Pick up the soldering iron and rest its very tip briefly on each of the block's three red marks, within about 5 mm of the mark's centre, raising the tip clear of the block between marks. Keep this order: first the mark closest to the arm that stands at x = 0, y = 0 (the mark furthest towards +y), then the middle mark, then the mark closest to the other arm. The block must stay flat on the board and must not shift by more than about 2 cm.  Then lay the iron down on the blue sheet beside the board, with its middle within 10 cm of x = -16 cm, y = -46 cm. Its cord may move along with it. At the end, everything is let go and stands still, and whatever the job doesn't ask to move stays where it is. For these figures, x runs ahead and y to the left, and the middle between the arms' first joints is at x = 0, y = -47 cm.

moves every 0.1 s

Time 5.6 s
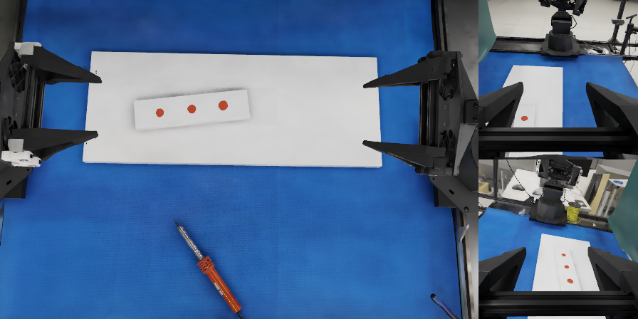C579 R542627288400504502501479598066 L458629291600506501501497400066

L507507488501504503500
L515513476502509506500
L513509478502508505500
L514508476503508505500
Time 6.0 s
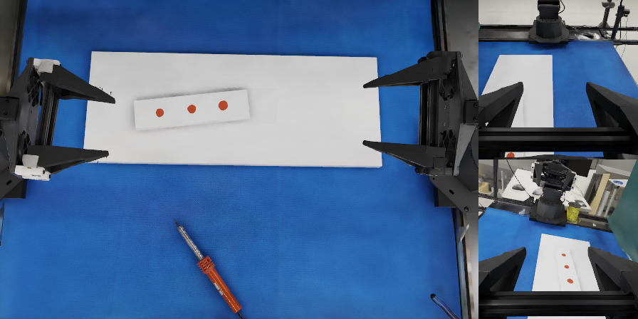C579 R542627288400504502501479598066 L461635286599514494494499400066

L518508474505509506500
L519511471504510507500
L520512470505510508500
L521513471506509508500
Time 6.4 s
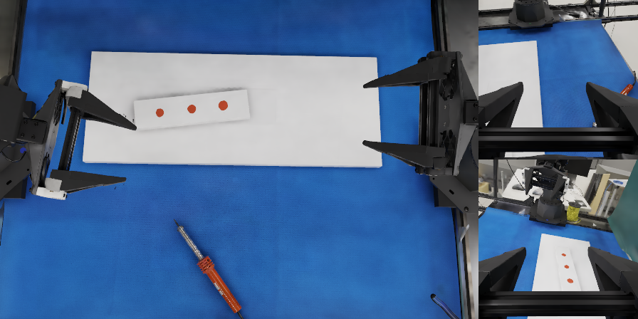C579 R542627288400504502501479598066 L466642277595526485483504401066

L519512473506509507500
L519514474506508508500
L521516474507509509500
L518513476505508508500
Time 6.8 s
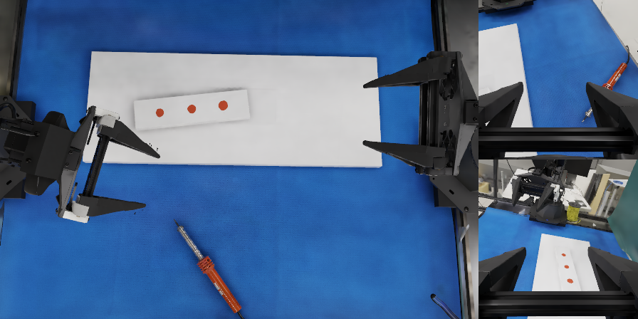C579 R542627288400504502501479598066 L472651269589540479473509404066

L518514476506508509500
L520517476508508510500
L517512479507507508500
L519512479507507508500
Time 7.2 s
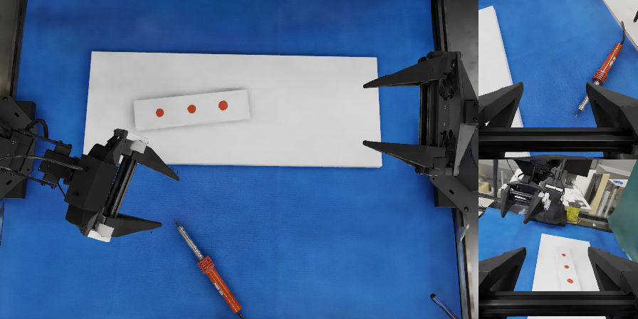C579 R542627288400504502501479598066 L477659263581554476464512407066

L522514477508508509500
L518510481506507507500
L519510479506508507500
L522512478507509509500
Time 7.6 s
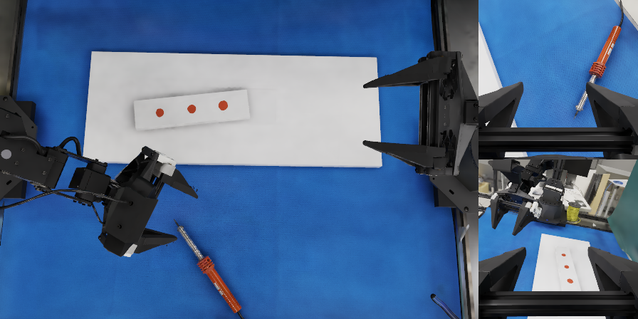C579 R542627288400504502501479598066 L483667257571567476454517413066

L517507480504507507500
L517506476503508508500
L519509472504510510500
L515503477503508507500
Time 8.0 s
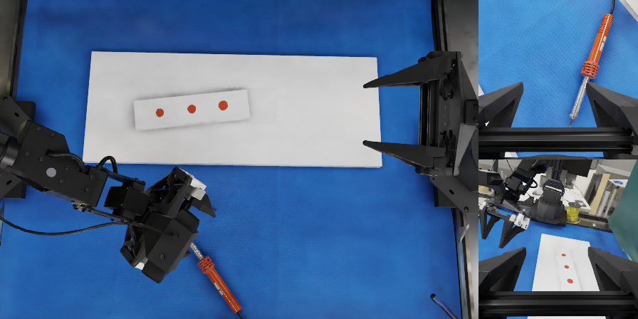C579 R542627288400504502501479598066 L488675251558578474444515419066

L513502474501510507500
L514501471501512507500
L512499475500510506500
L509497475499510505500
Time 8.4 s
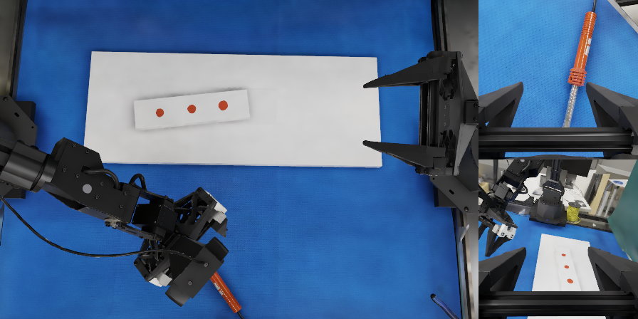C579 R542627288400504502501479598066 L491679244545584471433510427066

L509495476498509504500
L509494476498509504500
L508492478498508503500
L506488485498505501500
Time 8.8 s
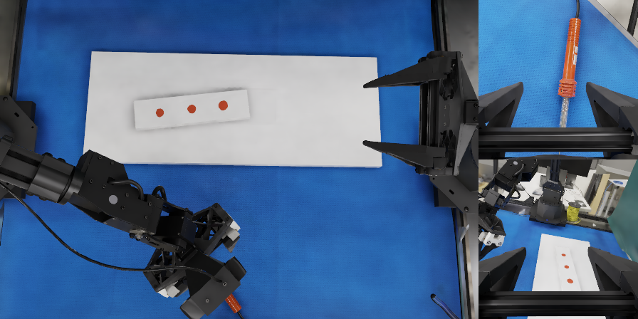C579 R542627288400504502501479598066 L493682238535588467426504433066

L505487486498505500500
L505488487499505500500
L505489486499505501500
L505488485499506501500
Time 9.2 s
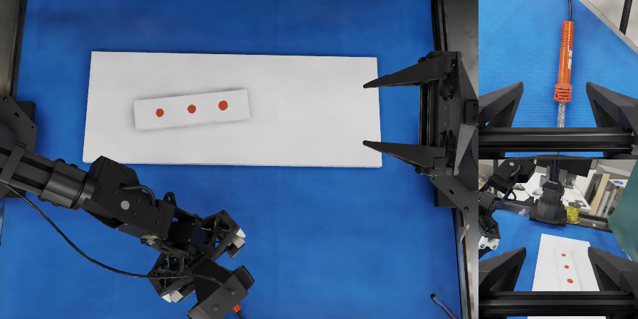C579 R542627288400504502501479598066 L493683236529589466423501436066

L505488486499506500500
L505488487498505500500
L504487488498504499500
L504484491498502498500
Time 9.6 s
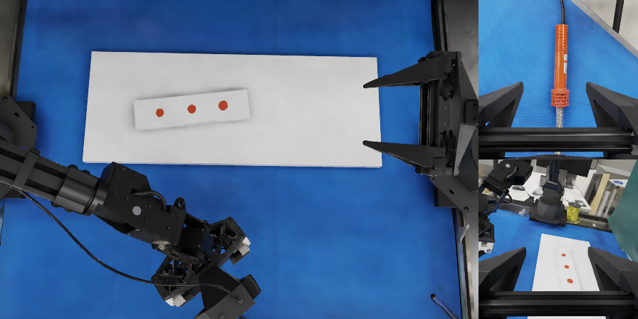C579 R542627288400504502501479598066 L494685234525590465420498440066

L504484492498501497500
L504484493498501497500
L504484493498501496500
L504483494498501496500
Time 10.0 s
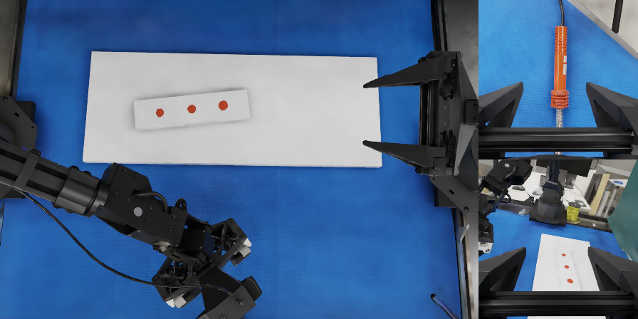C579 R542627288400504502501479598066 L494684234525590465420498440066

L503486494498501497500
L503486496499501497500
L501489498
L501493499
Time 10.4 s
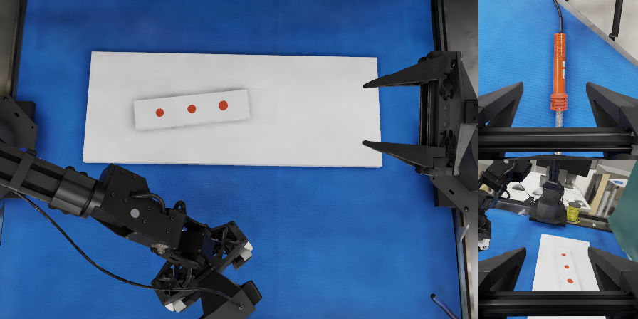C579 R542627288400504502501479598066 L494681232526589464420499441066

L500496500
hold
hold
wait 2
L500507498505500504493
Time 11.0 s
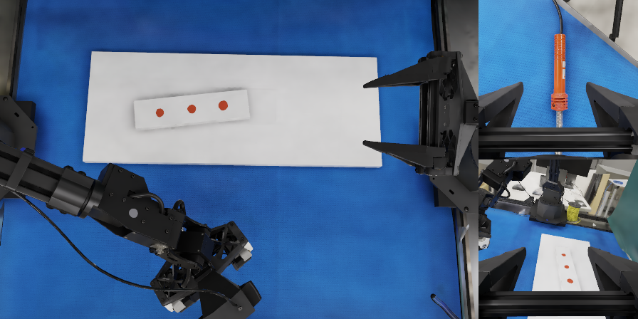C579 R542627288400504502501479598066 L495681232526590464419500441065

L500514497511500509493
L499525496516500512490
L498531497518501514493
L498533497518501514490
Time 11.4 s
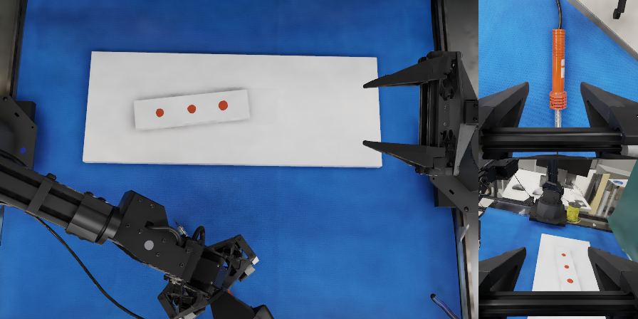C579 R542627288400504502501479598066 L495685231515597480419500441052

L498532499517501513493
L498525501512500509500
L498522502509500508493
L498522502509500507494
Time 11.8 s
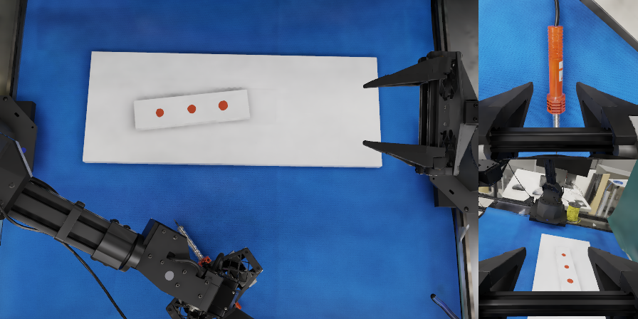C579 R542627288400504502501479598066 L495691230506600493419500442043

L498522502508500507500
L499519502507500506500
L499517502506499505500
L498517502505499504500
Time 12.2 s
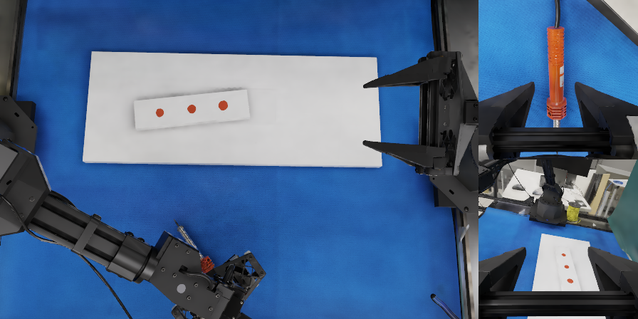C579 R542627288400504502501479598066 L495695230501600500419500442042

L498516502504500504500
L498516501504500504500
L498516502504499503500
L498512502503499502500
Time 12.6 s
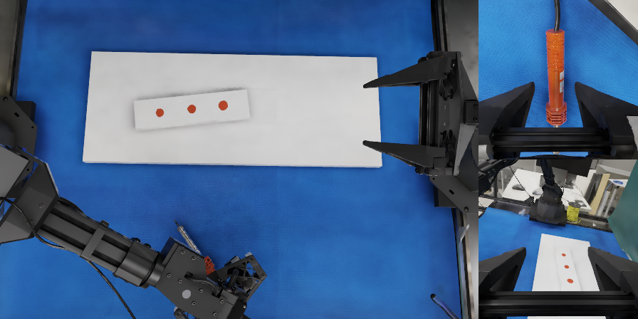C579 R542627288400504502501479598066 L495697230498600503419500442042

L498510502
L498508502
L498509502
L498509503
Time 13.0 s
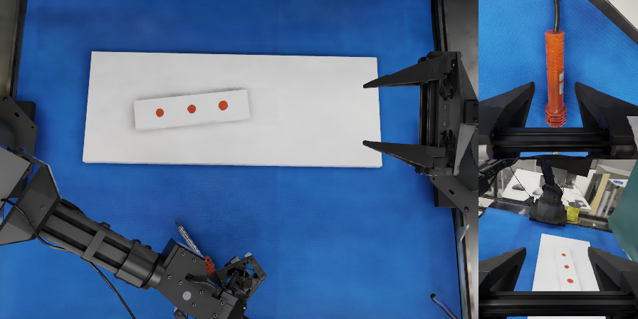C579 R542627288400504502501479598066 L494698230498600504419500442042

L499506502
L499504501
L500502501
hold
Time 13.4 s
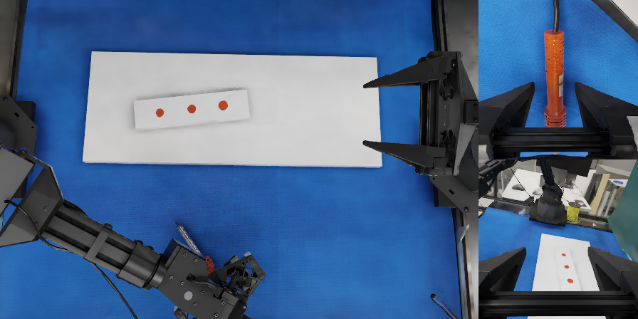C579 R542627288400504502501479598066 L494699230497600504419500442042

hold
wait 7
L500500500499500500460
L500500500500500500460
L501500501500500500472
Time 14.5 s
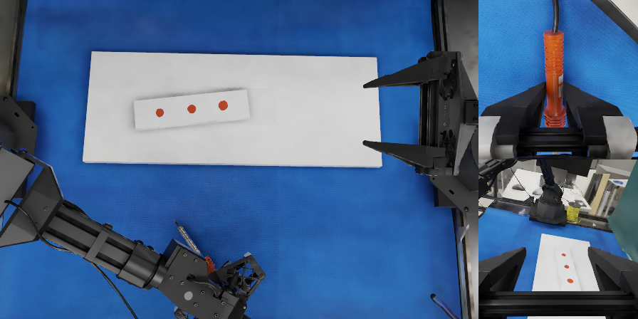C579 R542627288400504502501479598066 L494700230497600504419500442015

L500500501500500500485
L500500501500500500485
L500499500500500500485
L503489505499498499490
L505478510499495497490
L509467522498489494490
L514457533497484490490
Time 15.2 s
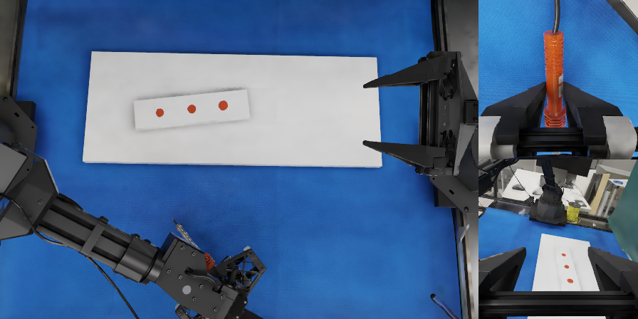C579 R542627288400504502501479598066 L495695233500600503423502436015

L516457541496481489490
L514460545496480489490
L511467545497481489490
L508472543497483489490
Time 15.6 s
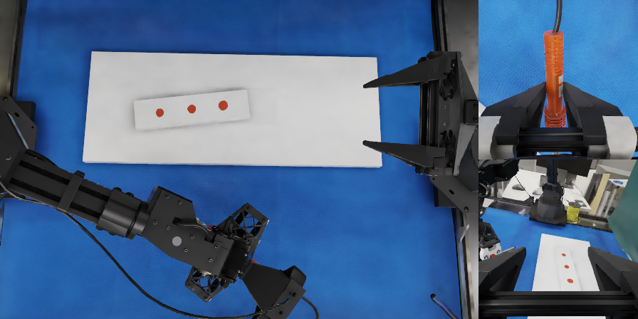C579 R542627288400504502501479598066 L500684248512599501441507420015

L505478533498488492490
L503480533498488492490
L502481536498486492490
L502482533498488492490
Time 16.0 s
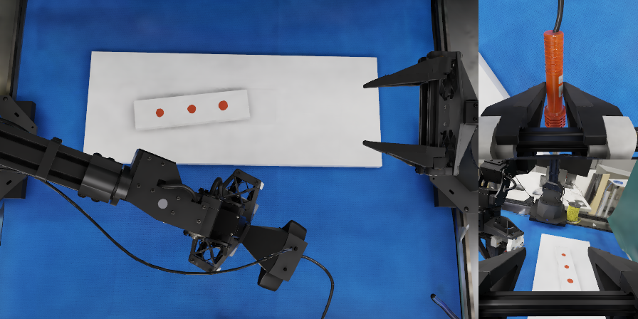C579 R542627288400504502501479598066 L502678258520598501455510412015

L502483537498487492490
L500483538497486492490
L500485534498487492490
L499486537498487492490
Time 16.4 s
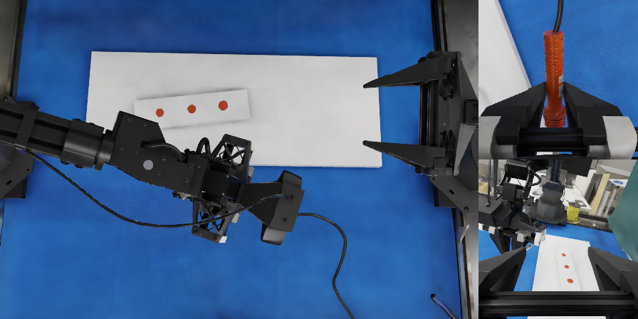C579 R542627288400504502501479598066 L503674270528596502470511405015

L497487539498486492490
L497488536498487493490
L496489538498487493490
L495490540498486492490
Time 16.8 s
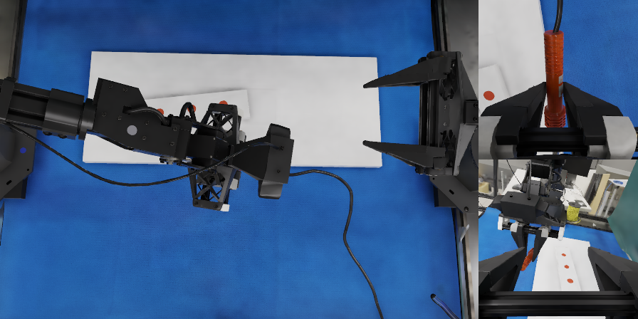C579 R542627288400504502501479598066 L502671281536593504486510401015

L495491536499488492490
L494491539499487492490
L492493540498486492490
L492493536498487493490
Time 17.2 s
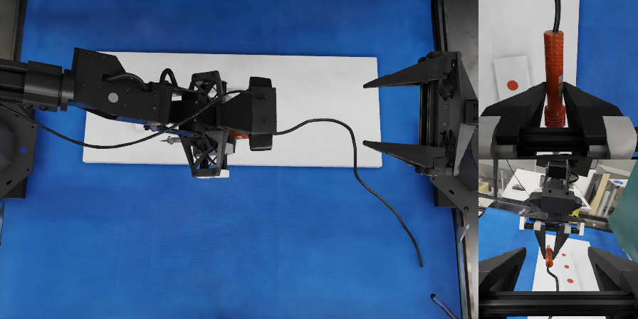C579 R542627288400504502501479598066 L501668294543590508503508400015

L491495539498487493490
L489497539498487492490
L490498537498488493490
L490500534499489494490
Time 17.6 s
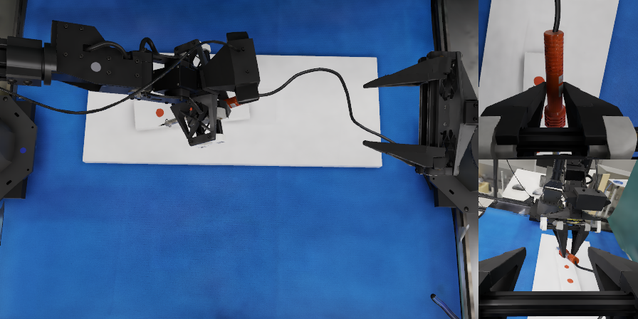C579 R542627288400504502501479598066 L498667306548587513518505402015

L490501527499491495490
L492501523499492495490
L492503520499494497490
L493502516500495497490
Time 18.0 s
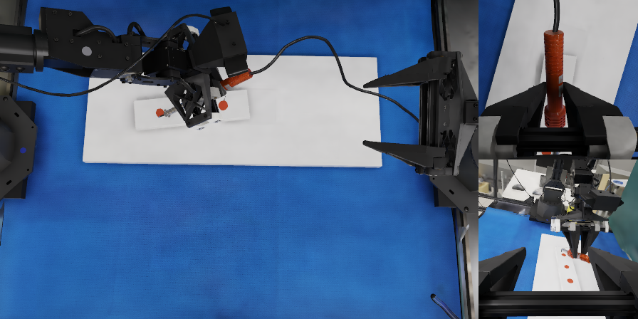C579 R542627288400504502501479598066 L496668313551584516527502404015

L495502510500497498490
L496501509500497498490
L495502509500497499490
L495502510500497499490
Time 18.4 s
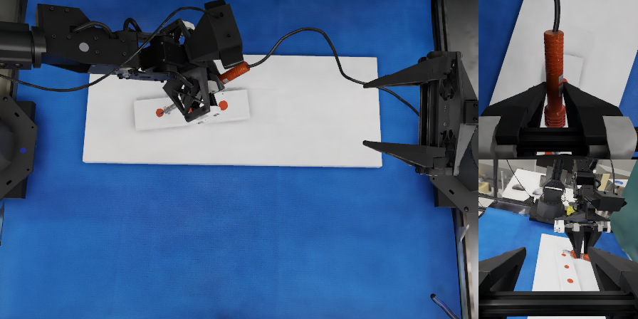C579 R542627288400504502501479598066 L496668316552584517530501404015

L495503511500497498490
L495503510500497498490
L495503508
L496501506
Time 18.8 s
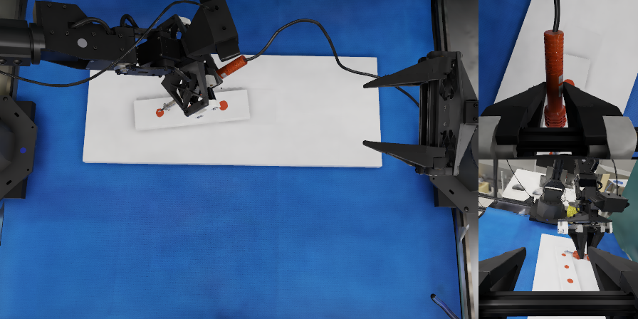C579 R542627288400504502501479598066 L495669318553583518532501405015

L497501504
L497501502
L497501502
L497501502
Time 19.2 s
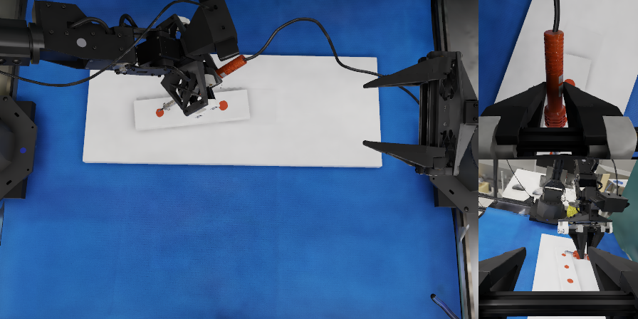C579 R542627288400504502501479598066 L495669318553583519532501405015

L497501503
L499500502
hold
hold
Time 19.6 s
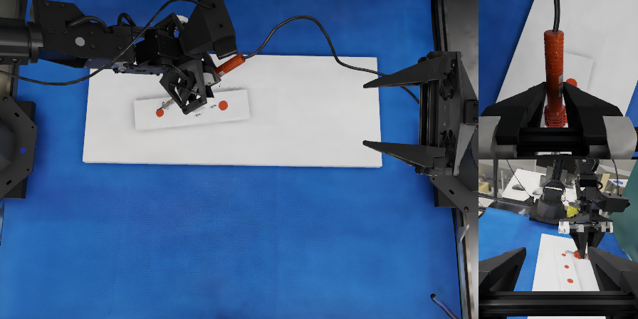C579 R542627288400504502501479598066 L494669319553583519533501405015

hold
L501503500
L501506500
L502508499
L501510499
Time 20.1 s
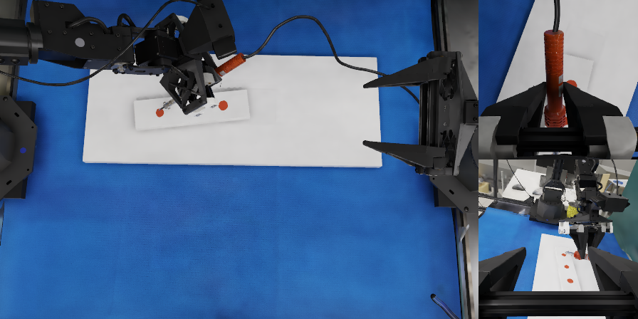C579 R542627288400504502501479598066 L494669319554582519533501406015

L501512499
L501514499
L500514499
L500512499
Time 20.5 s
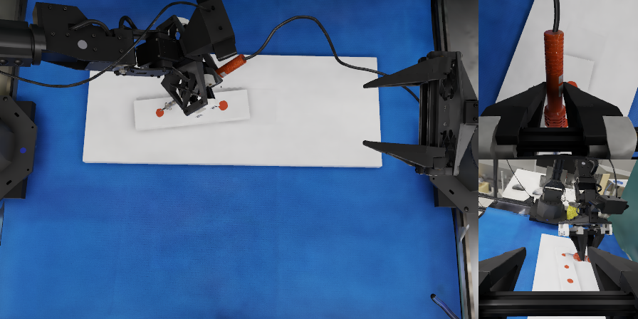C579 R542627288400504502501479598066 L495671319555582519533501405015

L500511500
L500510499
L500508499
L500509499
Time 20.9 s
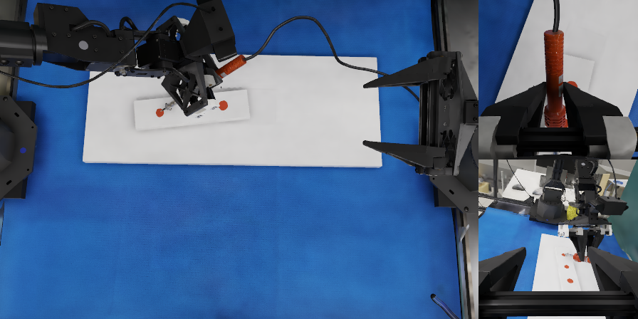C579 R542627288400504502501479598066 L495671319554582519533501405015

L500507499
L500506499
L500503499
L500502499
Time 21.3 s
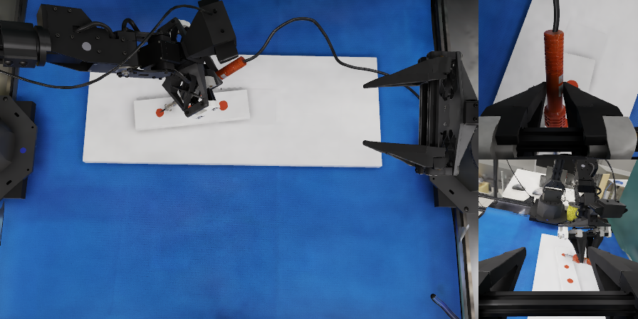C579 R542627288400504502501479598066 L495673319553582519533501405015

L500502499
hold
L500502499
L499502500
hold
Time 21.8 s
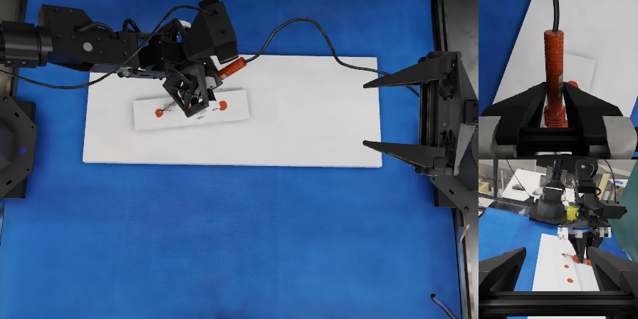C579 R542627288400504502501479598066 L495673319553583519533501405015

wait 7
L509485501
L517469503
L532470504
L538479504
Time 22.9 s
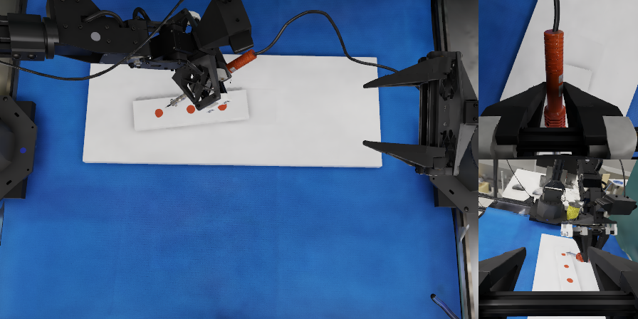C579 R542627288400504502501479598066 L500668321551584519534501406015

L532489503
L527496502
L523501502
L520503502
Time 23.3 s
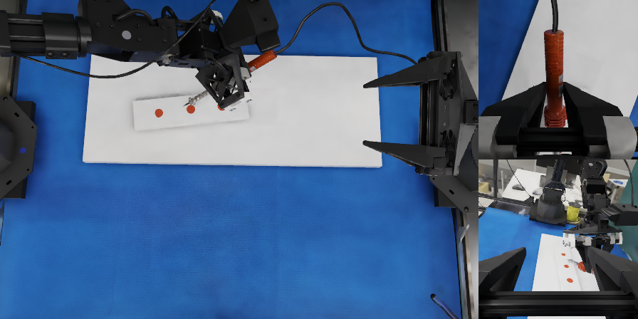C579 R542627288400504502501479598066 L507670321551584519533501406015

L516498502
L510497501501500497490
L507498500501500497490
L506498500501501497490
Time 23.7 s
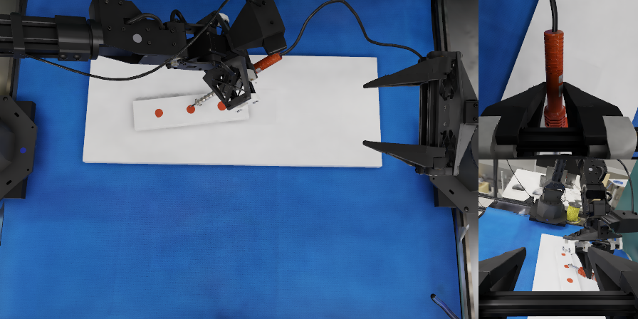C579 R542627288400504502501479598066 L510672322551584519534501406015

L503499499
L501501499
L499503499
L500502499
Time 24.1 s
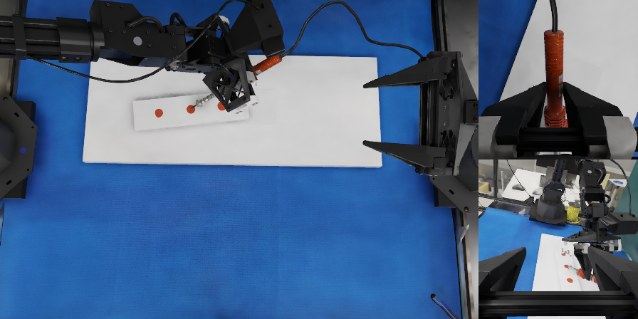C579 R542627288400504502501479598066 L510673321552583519533501406015

L500502499
L502499499
hold
hold
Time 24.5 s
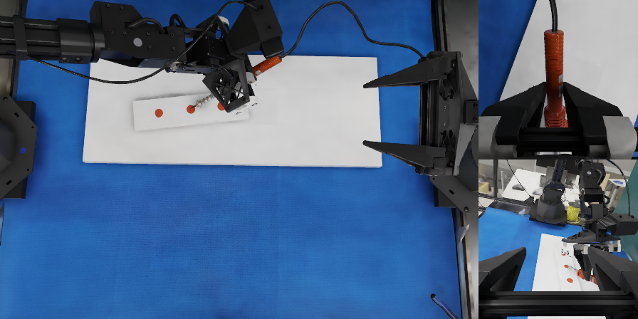C579 R542627288400504502501479598066 L510674321553583519533501406015

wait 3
L501498499
hold
L509484501
L517469502
L532469504
L537479506
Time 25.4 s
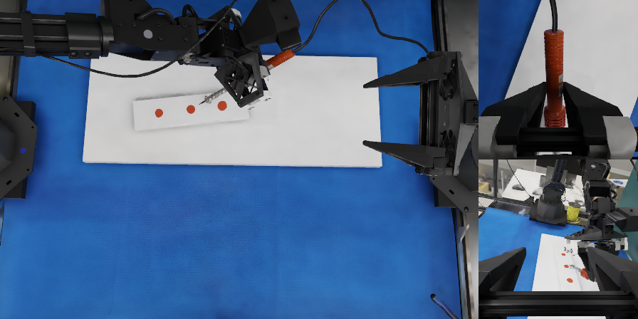C579 R542627288400504502501479598066 L516668322552583519533501406015

L531489505
L525496504
L521501504
L519502504
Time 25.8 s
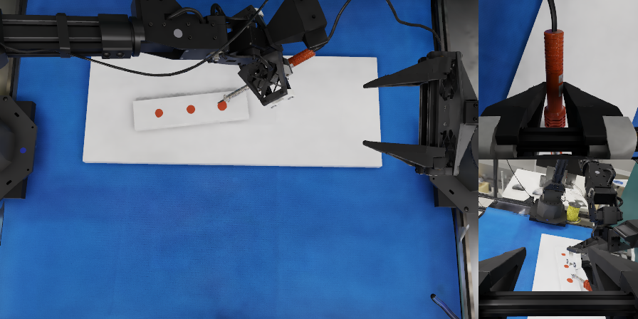C579 R542627288400504502501479598066 L524670323552584519533501406015

L513498504
L508498503
L504498502
L503498502
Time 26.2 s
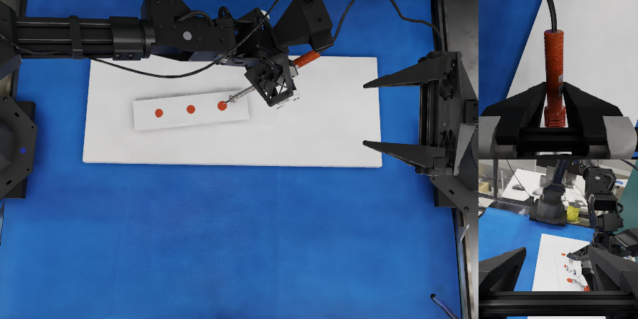C579 R542627288400504502501479598066 L526672323552583519533501405015

L501499501
L498504501
L498504500
L497502501
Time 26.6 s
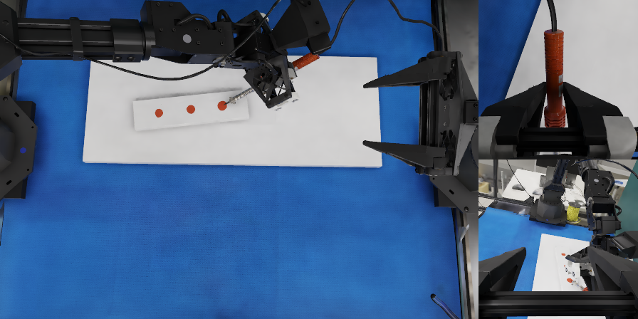C579 R542627288400504502501479598066 L525674323553583519532501405015

L498501501
L499501501
hold
hold
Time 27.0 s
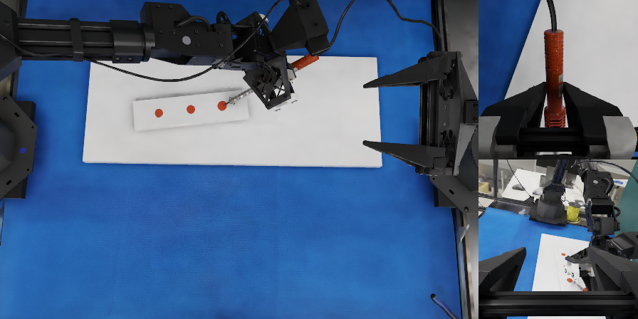C579 R542627288400504502501479598066 L525674323553583519532501405015

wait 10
L500498501
L500498501
hold
hold
hold
hold
L500491500
L500483499
L495474487
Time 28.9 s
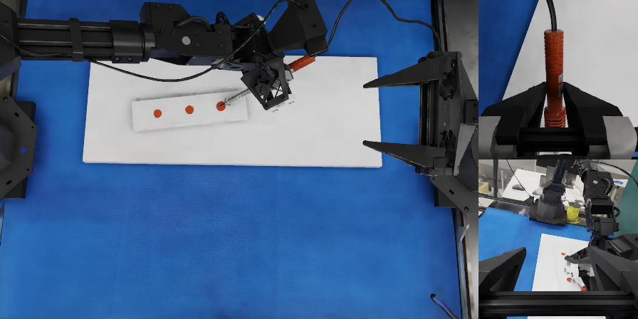C579 R542627288400504502501479598066 L524674323550584519533501406015

L492465475
L489470464500501498490
L487483457499502501490
L485492458499501503490
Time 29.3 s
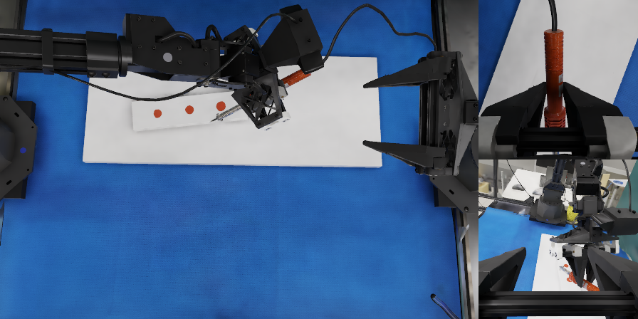C579 R542627288400504502501479598066 L520667311550585518533501406015

L489494472
L491497472499501504490
L489502470498500506490
L487506464497500508490
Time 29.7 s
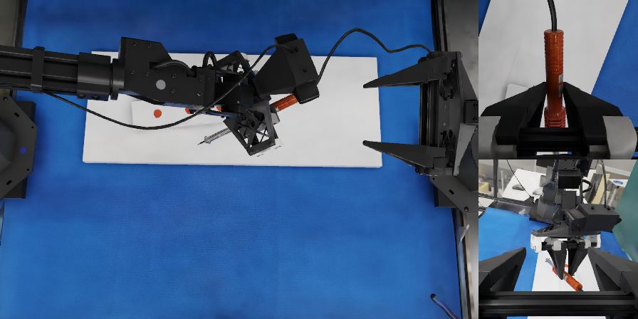C579 R542627288400504502501479598066 L515669301544588516533501406015

L492502470498501506490
L491506471498502507490
L491510470497501508490
L491513465497500510490
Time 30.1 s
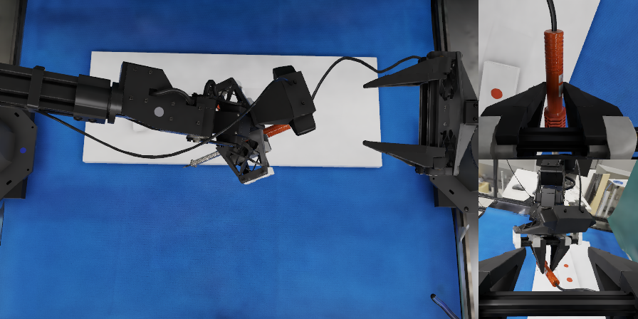C579 R542627288400504502501479598066 L511671290535593513532501405015

L495511471497501508490
L495515470497501508490
L494518471497500509490
L492523467496500512490
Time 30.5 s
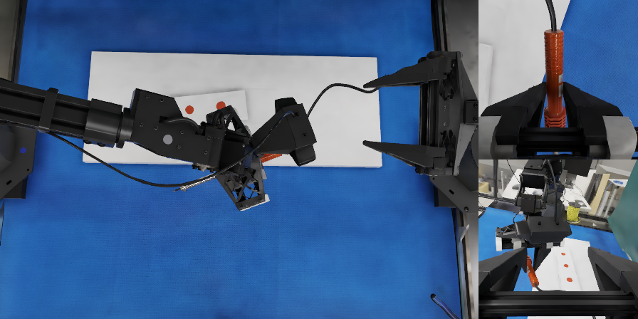C579 R542627288400504502501479598066 L507677280525596510532501405015

L495517473497501509490
L495519473497501508490
L494523474497501509490
L492529471496501512490
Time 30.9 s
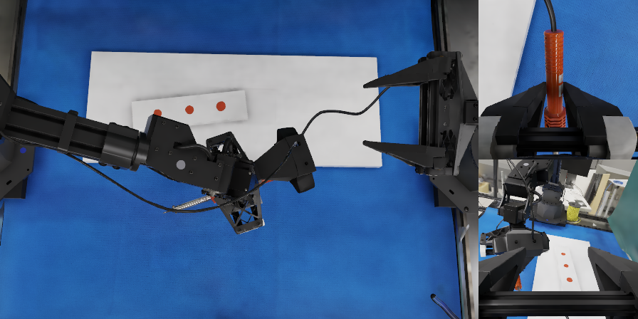C579 R542627288400504502501479598066 L504684271513599506530501405015

L494521477497501509490
L496523480497501508490
L496529481497500508490
L497526484498500507490
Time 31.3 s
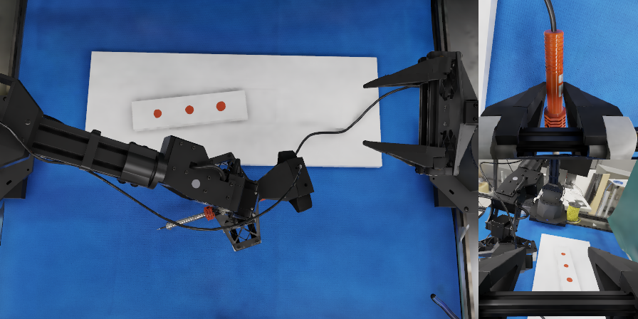C579 R542627288400504502501479598066 L501693265503600502530501405015

L499523489499500504490
L501520492
L501516495
L501511497
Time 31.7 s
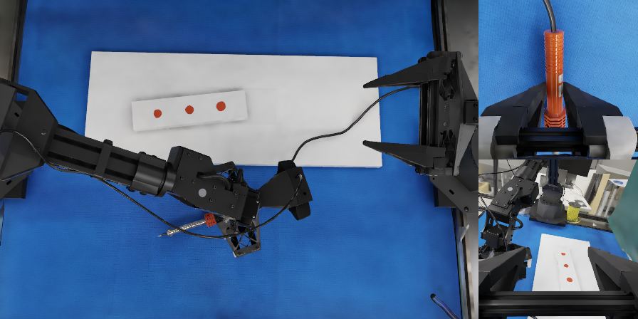C579 R542627288400504502501479598066 L501697263501600501530501404015

L499508499
L498507498
L498506499500500502528
L498506499500500502528
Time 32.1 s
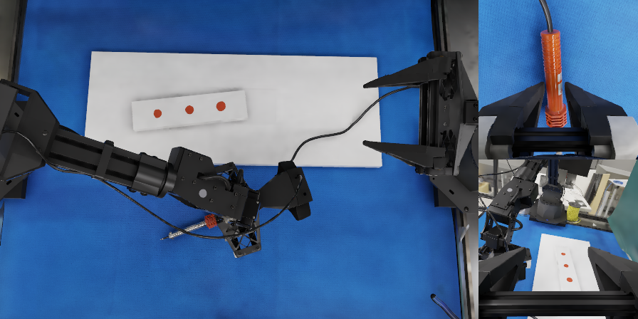C579 R542627288400504502501479598066 L501698262501600501530501405029

L498506499500500502522
L499504499
hold
hold
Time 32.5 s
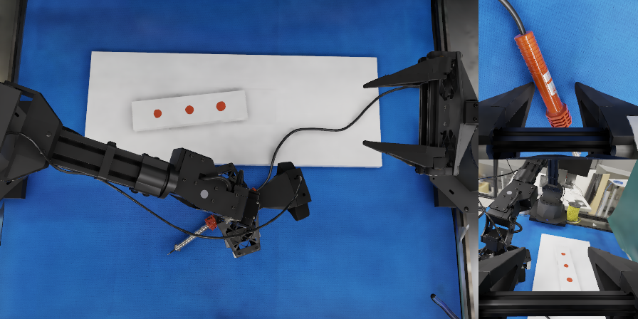C579 R542627288400504502501479598066 L500700262500600501530501405042

hold
L500490499
L501479499
L502462499
L504448500
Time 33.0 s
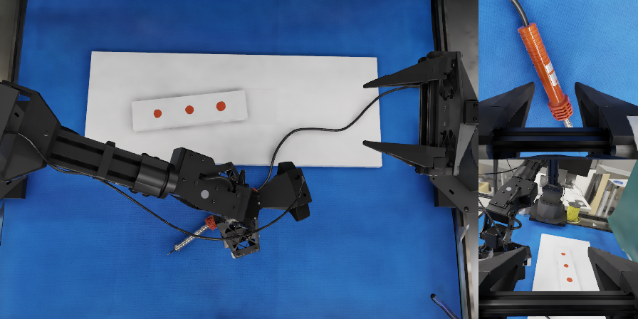C579 R542627288400504502501479598066 L499695262497600502530503405042

L505446499499500496500
L504452499499500496500
L504468499499500497500
L504479499499500497500
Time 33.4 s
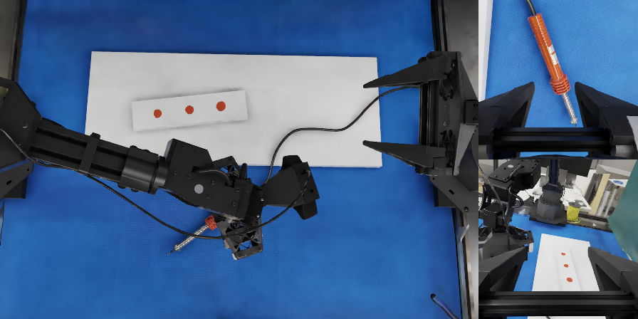C579 R542627288400504502501479598066 L500684262497600502530503405042

L503486500499500497500
L504487500499500497500
L504487499499500497500
L504487499499500497500
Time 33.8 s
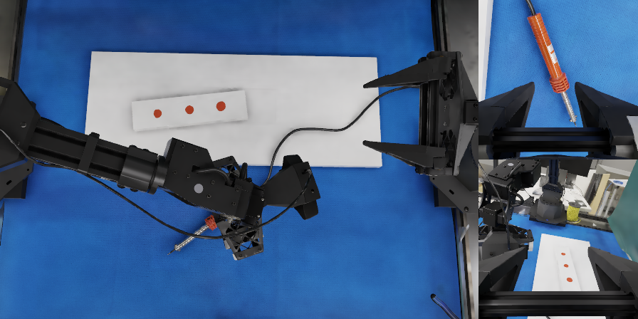C579 R542627288400504502501479598066 L500683262498600502530502405042

L503490500
L501494500
L501496500
hold
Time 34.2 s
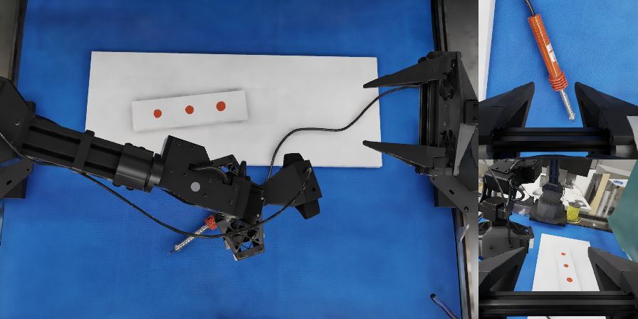C579 R542627288400504502501479598066 L500681262499600501530501405042

hold
hold
hold
hold
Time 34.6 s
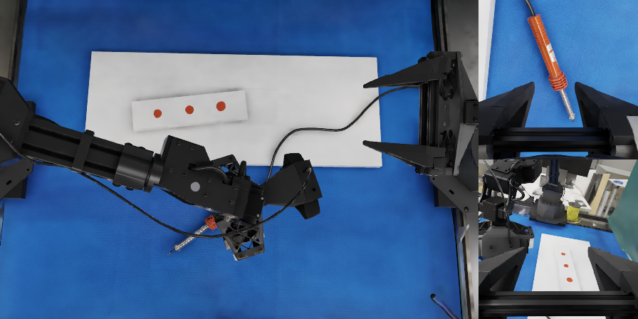C579 R542627288400504502501479598066 L500681262500600501530501405042

hold
hold
hold
hold
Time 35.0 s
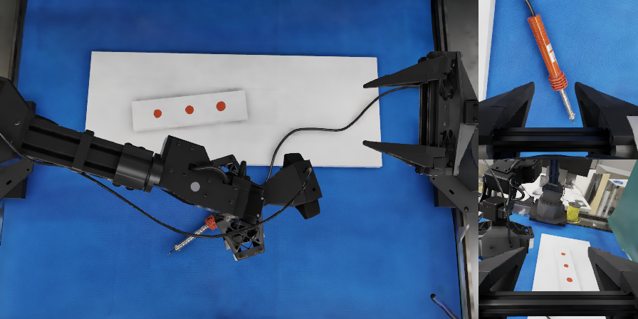C579 R542627288400504502501479598066 L500681262500600501530501405042

hold
hold
hold
hold
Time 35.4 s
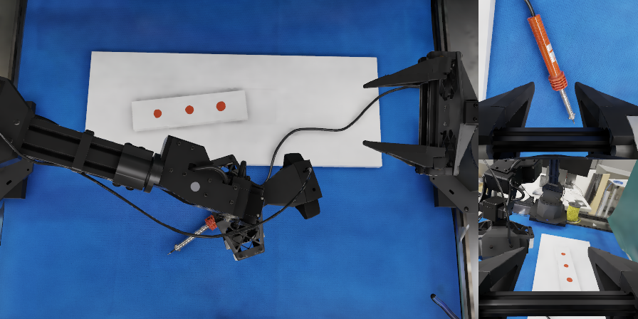C579 R542627288400504502501479598066 L500681262500600501530501405042

done
